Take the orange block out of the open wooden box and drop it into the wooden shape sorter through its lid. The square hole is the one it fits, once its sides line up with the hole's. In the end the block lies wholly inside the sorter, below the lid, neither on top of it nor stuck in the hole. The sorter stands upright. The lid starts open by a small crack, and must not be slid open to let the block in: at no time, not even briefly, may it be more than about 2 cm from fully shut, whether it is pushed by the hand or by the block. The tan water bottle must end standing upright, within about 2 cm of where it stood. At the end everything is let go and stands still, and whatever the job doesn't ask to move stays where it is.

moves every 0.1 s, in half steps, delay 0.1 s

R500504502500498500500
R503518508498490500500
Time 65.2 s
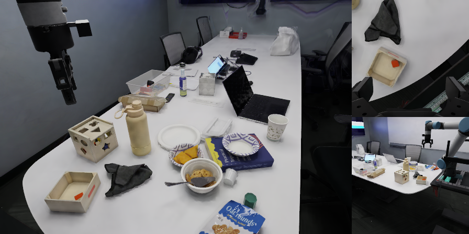C531 R433550364500600498540498408085

R503538519496478499500
R502562529494464501500
R499582536494454501500
R494600540492444501500
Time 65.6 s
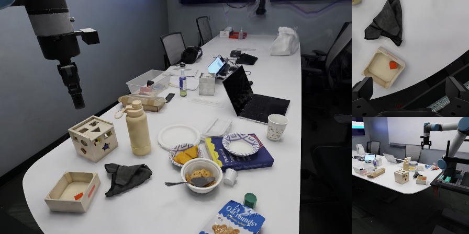C531 R434559369501600496557496418085

R486614540492436501500
R477626537490430503500
R467634532488426502500
R458640524488422502500
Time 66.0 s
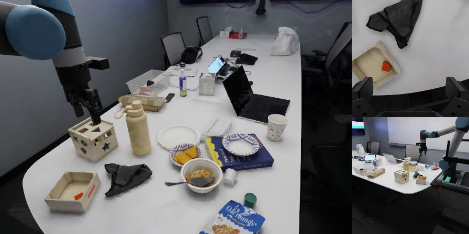C531 R431580376504600492586493449085

R449642517485420504500
R443640506485418504500
R436634493485420504500
R434626482485422504500
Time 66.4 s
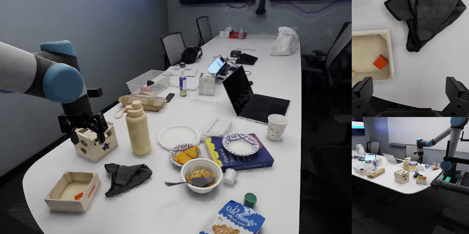C531 R422605379508599487600492499085

R435616475485428504500
R440604467485432504500
R445588462487438504500
R451574461487446504500
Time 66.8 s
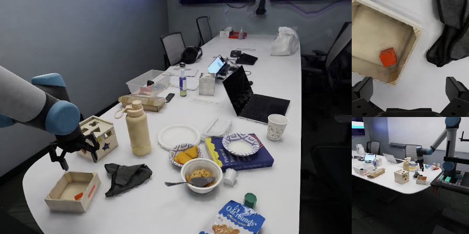C531 R411624375512598483591496542085

R459558464490456503500
R470542469492468503500
R481526479496480501500
R492514487498492502500
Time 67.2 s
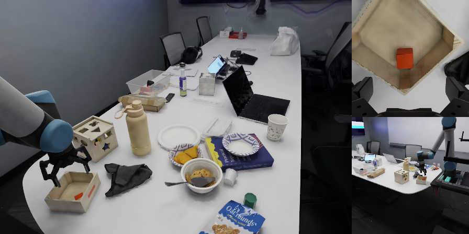C531 R405632370515597482579500562085

R495506491
R497502493
R497502493
R499502494
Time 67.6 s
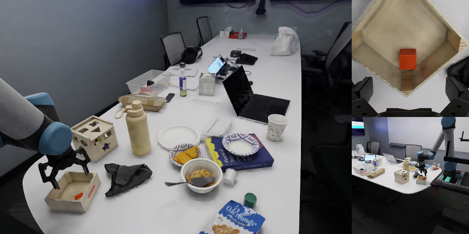C531 R405632370515597482578500562085

R499502496
hold
hold
hold
R498512498498500500460
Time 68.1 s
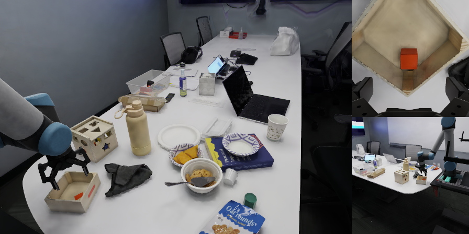C531 R405632369515597481578500562085

R498522498498500500460
R498532498500500500460
R500530498500500500471
R500532498500502500487
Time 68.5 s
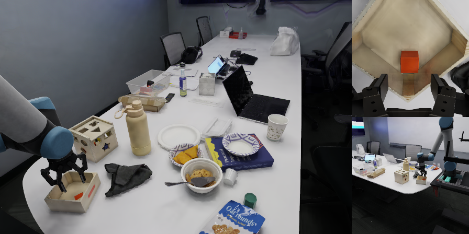C531 R404637369515597481578500562042

R500530498
R500532500
R500530500
R500532500
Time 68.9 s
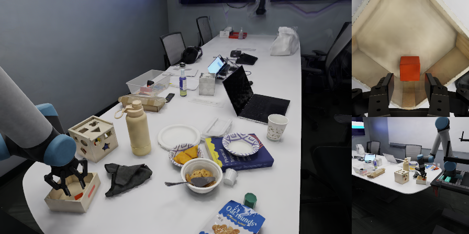C531 R405643369515597481579500562038

R500530498
R500528498
R500524498
R500520500
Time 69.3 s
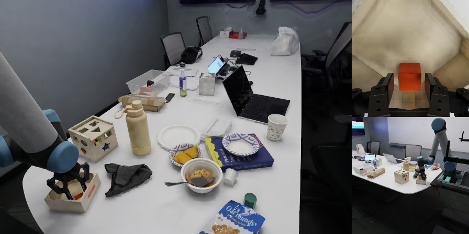C531 R405647369515597481579500562038

R500516500
R500510500
R500506500
R500502500500500500490
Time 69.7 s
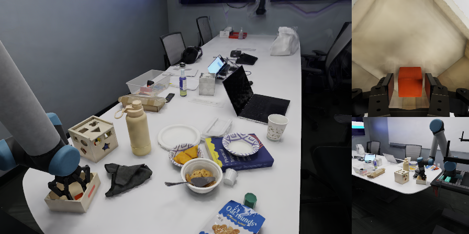C531 R405650369515597481579500562038

R500500500500500500490
R500496500500500500491
R500494500
R500486500
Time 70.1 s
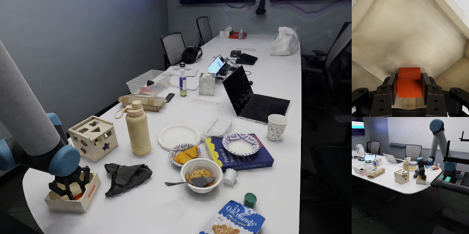C531 R405649369515597481579500562028

R500480500
R502472500500500500472
R502470500500500500472
R502466502500500500472
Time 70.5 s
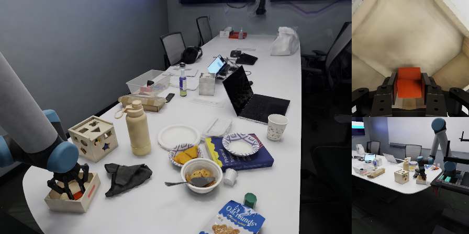C531 R405645368515597480579501562027

R500466502
R501464504
R502466502
R501464504
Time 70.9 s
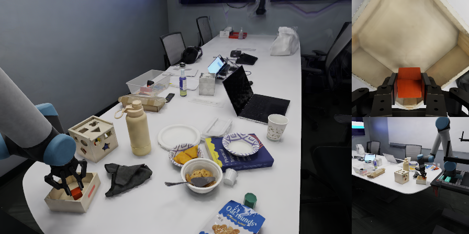C531 R405639368515597480579501562027

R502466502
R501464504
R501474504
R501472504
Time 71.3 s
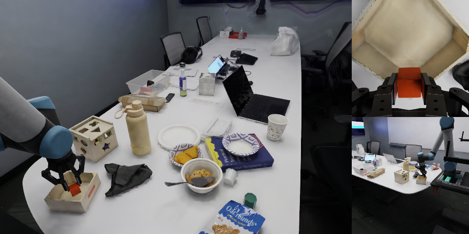C531 R405633368515597480579501562027

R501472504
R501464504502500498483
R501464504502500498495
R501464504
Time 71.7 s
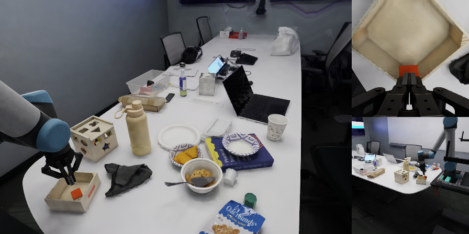C531 R404628368515597480579500562001

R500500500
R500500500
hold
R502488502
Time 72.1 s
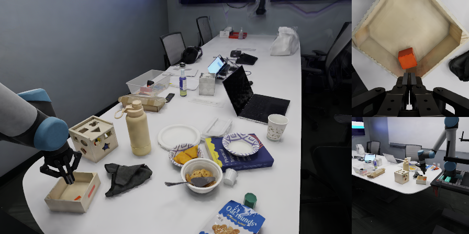C531 R404627368515597481579500562001

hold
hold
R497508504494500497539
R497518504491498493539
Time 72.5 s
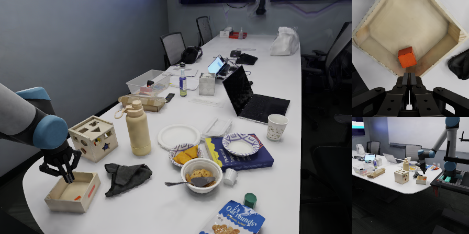C531 R404627368515597480579500562002

R495526503489498490537
R495526503491498491524
R495526503491498493512
R495526503491498493500
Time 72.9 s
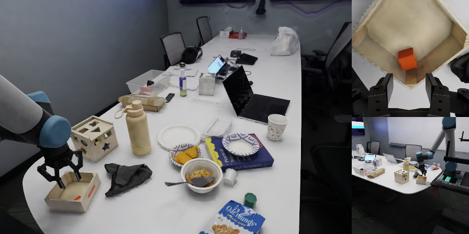C531 R403632368521594474578500563040

R497528504491498493500
R495528505491498493500
R497528504493498495500
R497526504495498495500
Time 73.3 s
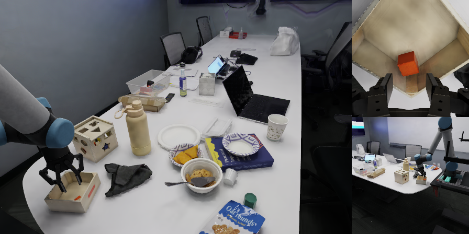C531 R403637369525592469577500564040

R498526502495498495500
R497524504495498495500
R498518502
R499516504
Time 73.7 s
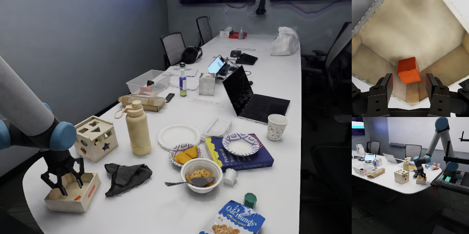C531 R402641369528590466577501564040

R500516502
R500518502
R498516500
R498516500
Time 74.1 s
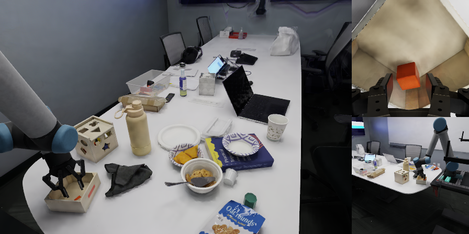C531 R402644369528590466577500564040

R500514500
R500514500
R500510500
R500508498
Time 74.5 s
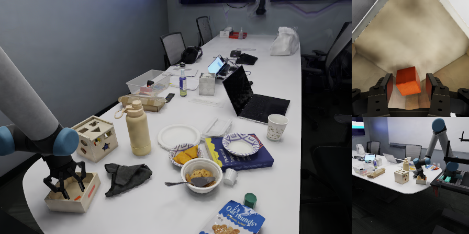C531 R402646369528590466576500564040

R502508498
R502508498
R502510498
R500506498
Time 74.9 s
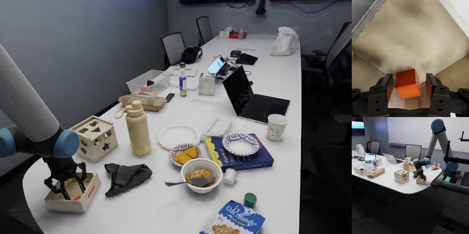C531 R402647369528590467576500564040

R503506496
R503504494
R503504494
R503504494
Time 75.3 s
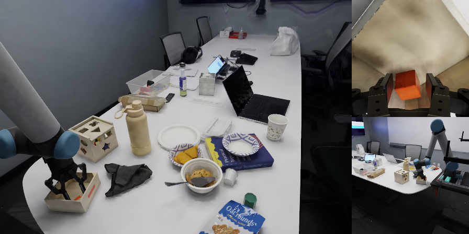C531 R403648369528590467576500564040

R503504494
R503504494
R503504494
R505504495
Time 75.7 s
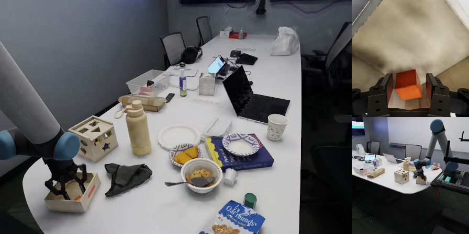C531 R403649368528590467576500564040

R505502495
R505502495
R505502493
R505502495
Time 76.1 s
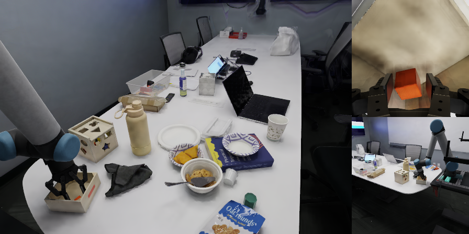C531 R404649367528590467576500564040

R503500496
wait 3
R504502501
R506504501
R505504505
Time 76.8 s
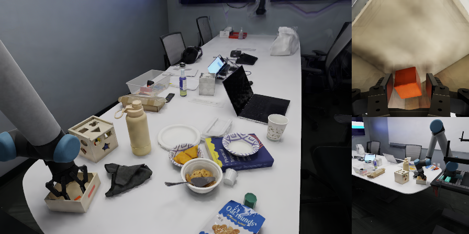C531 R404649367528590466576500564040

R505502509
R503502510
R503502510
R501502506
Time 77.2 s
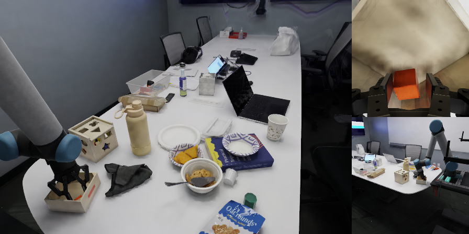C531 R405649368528590466576500564040

R501500506
R501500504
hold
hold
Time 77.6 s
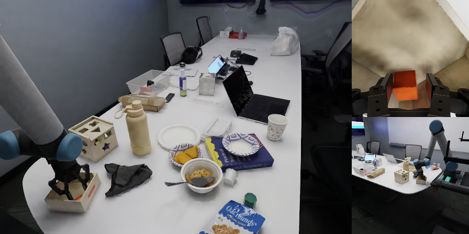C531 R405649369528590466576500564040

R498500500
R497500495
R497500493
R497500495
hold
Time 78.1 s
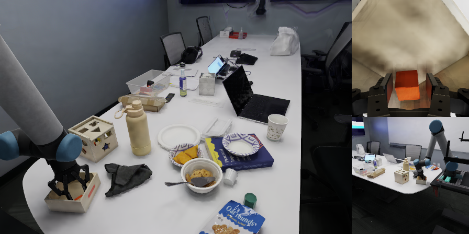C531 R405650368528590466576500564040

R498498498500500500494
R499498496500500500494
R499498494500500500495
R501498494
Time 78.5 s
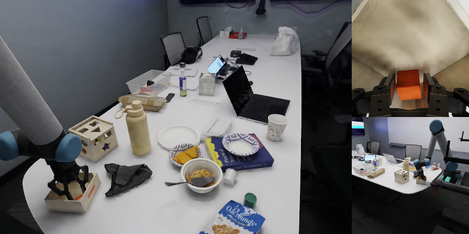C531 R405649368528590466576501564034

R501498494
R503498496
R503500496
R505498497
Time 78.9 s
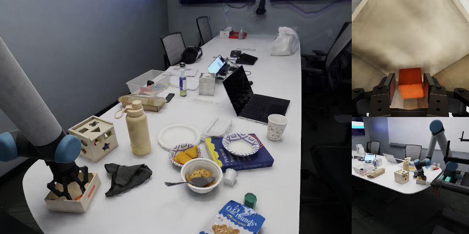C531 R405649367528590466576501564034

R505498495
R505498495
R503500496
hold
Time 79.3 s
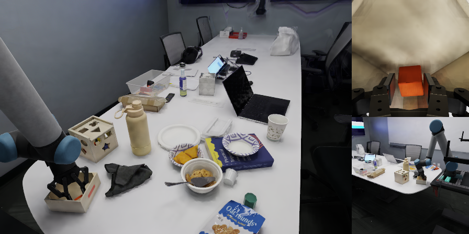C531 R406649366528590466576501564034

hold
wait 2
R502498502500488500500
R501498504500478500500
R502498502500480500500
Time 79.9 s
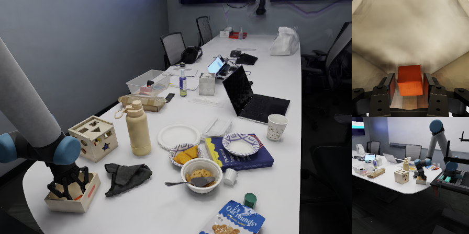C531 R406649367530590468572500569034

R500500500500492500500
R500500498500500500493
R498500500500500500493
R498498500500500500493
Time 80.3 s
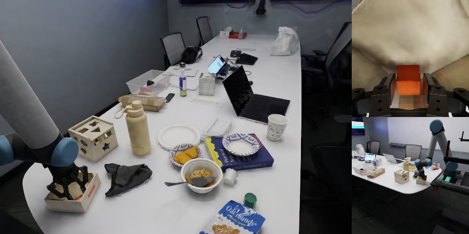C531 R406649366531590469570500572028

hold
R500494502
R497492504
R497494504
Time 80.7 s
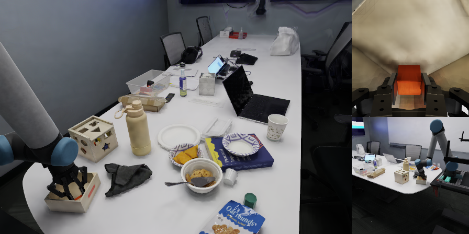C531 R406648366531590469570501572027

R497496504
R500498502
hold
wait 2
R500496502500500500473
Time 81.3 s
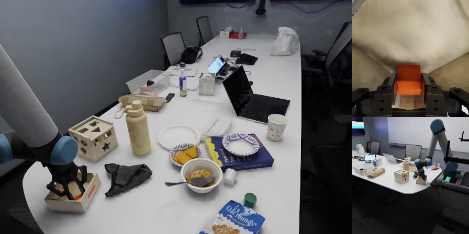C531 R406648367531590469570500572027

R499492504500500500473
R497484504500500500473
R497476506
R497470504
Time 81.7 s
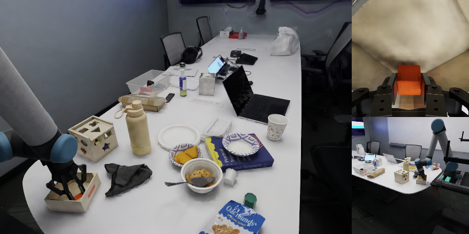C531 R405645367531590469570501572027

R497468504
R497466504
R497466504
R497466504
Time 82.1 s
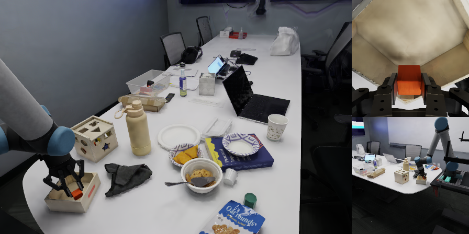C531 R405639367531590469570501572027

R497472504
R499472504
R499470504
R499466504
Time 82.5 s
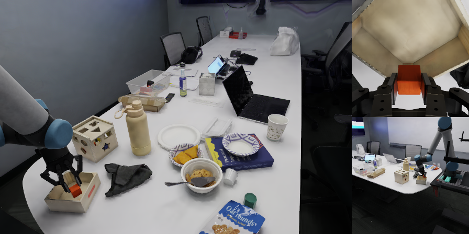C531 R405634368531590469570501572027

R497466504
R497466504
R497472504
R499472504
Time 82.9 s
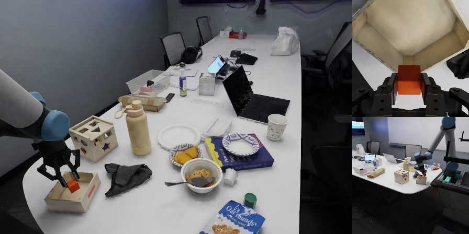C531 R404628368531590469570501572027

R500470502
R499466504
R497466504
R497466504
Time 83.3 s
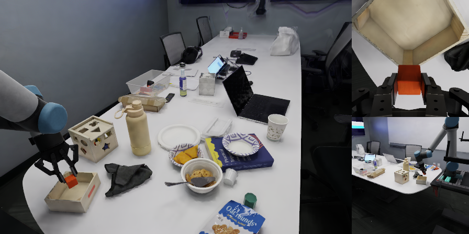C531 R404623368531590469570501572027

R498470502
R500482502
R500494502
hold
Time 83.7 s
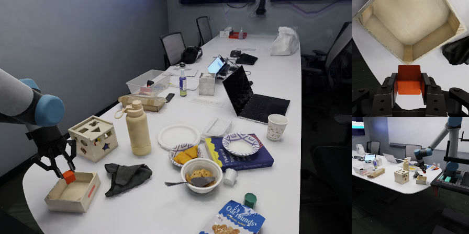C531 R404619368531590469570501572027

hold
R499500508502502500490
R497498522504508501490
R492496541504518503490
R489492561506530503490
R486490581505540505490
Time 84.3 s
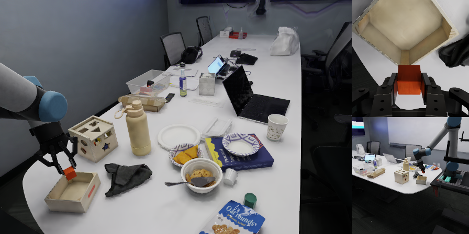C531 R403618375527591468577500564027

R484488595507548505490
R481486606505554505490
R478484612503558505490
R477480616501562504490
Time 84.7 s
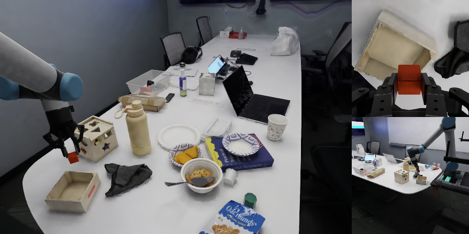C531 R399615394513593465593500536027

R477480618499564504490
R477478616498566502490
R478478612494566501490
R479478606492564503490
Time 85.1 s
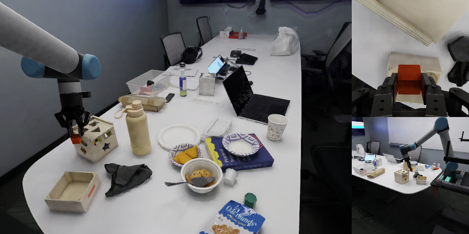C531 R395610415497593463600502496027

R480478598492560503490
R482480586492554501490
R486482573490546501490
R488488559490538501490
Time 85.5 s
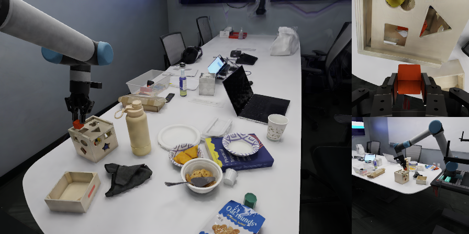C531 R391606432482591462592501461027

R492492543492528501490
R496498526494518499490
R501500510498508500490
R502504502
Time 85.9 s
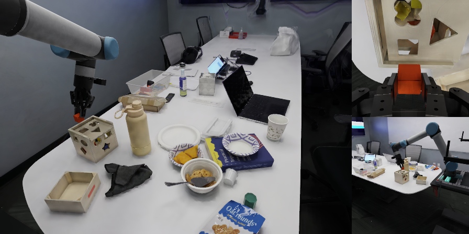C531 R390604438477589461586500449027

R502504500
hold
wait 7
R498510500
R498520500
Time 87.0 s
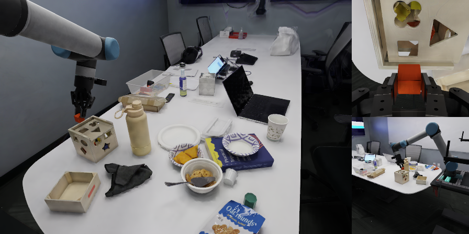C531 R390605438477589461586500449027

R496528499498500502490
R496528497
R496518497
R498516498
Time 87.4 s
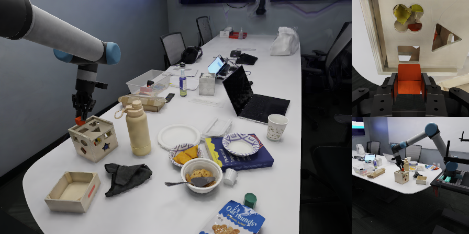C531 R389609438476589461586500449027

R498518498
R496520497
R496518497
R498516498
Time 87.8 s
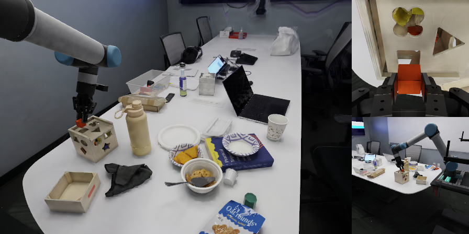C531 R389612438476589461586500449027

R498518498
R498516498
R496514497
R496512497
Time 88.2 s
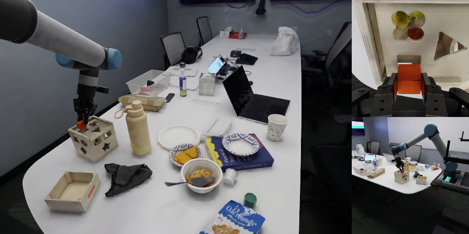C531 R389614438476589461586500449027

R497512495
R499512496
R499512496
R498510498
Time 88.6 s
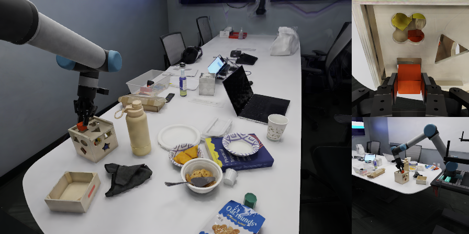C531 R389616438476589461586500449027

R498508498
R498508498
R498508498
R498508498
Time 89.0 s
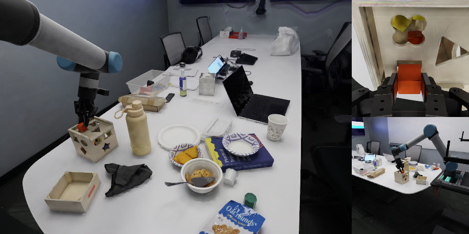C531 R389617438476589461586500449027

R499508496
R499508496
R499508496
R498508498
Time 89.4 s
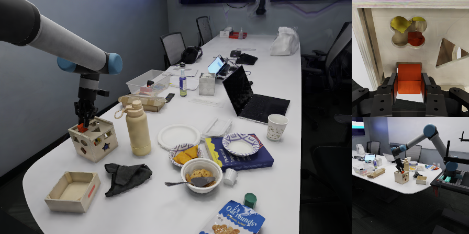C531 R389618438476589461586500449027

R498508498
R498508498
R498508498
R499506496
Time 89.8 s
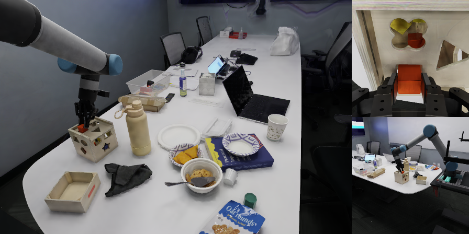C531 R389619438476589461586500449027

R499504496
R499502496
hold
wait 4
R498500500500498500515
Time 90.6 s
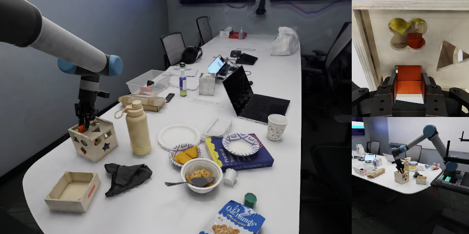C531 R389620438476589460586500449027

R498500500500498500515
R500496500500498500515
R500494502500500500508
R500482502
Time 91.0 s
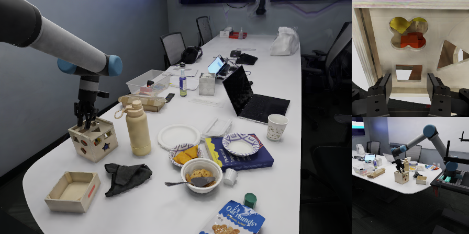C531 R389620438477589460586500450042

R500472502
R500464502502500500540
R502464502502500498540
R501462504502500498540
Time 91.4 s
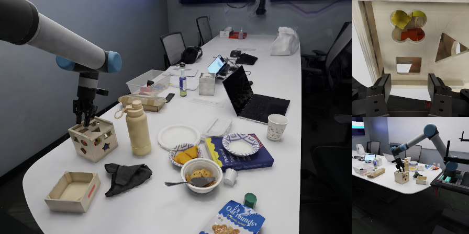C531 R389615437477589460586500450057

R501462504500500500528
R499460504500500500515
R499462504
R501474504
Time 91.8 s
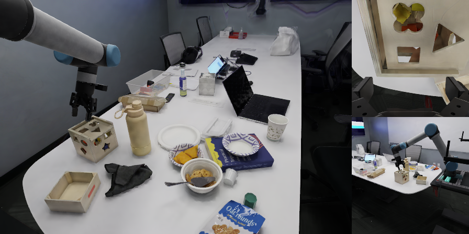C531 R389609437477589460586499450084

R501488504
R500494502
R500494502
R500494502
R502496502
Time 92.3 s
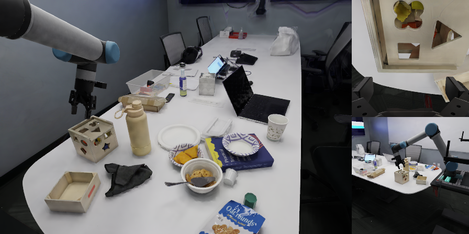C531 R389608438477589460586500450084

hold
hold
hold
hold
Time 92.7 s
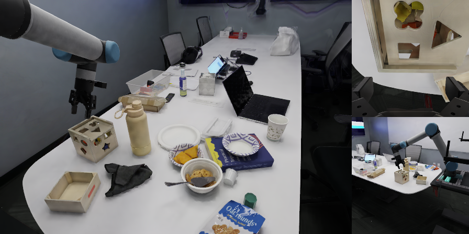C531 R389608438477589460586500450084

hold
hold
hold
hold
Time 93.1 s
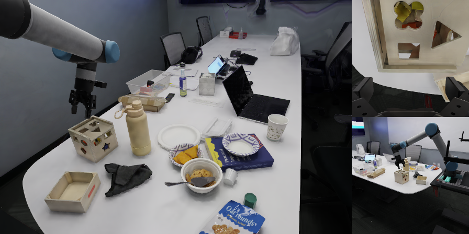C531 R389607438477589460586500450084

hold
hold
hold
hold
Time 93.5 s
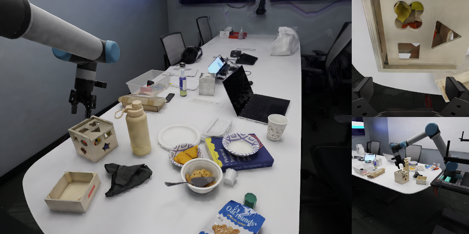C531 R389607438477589460586500450084

done
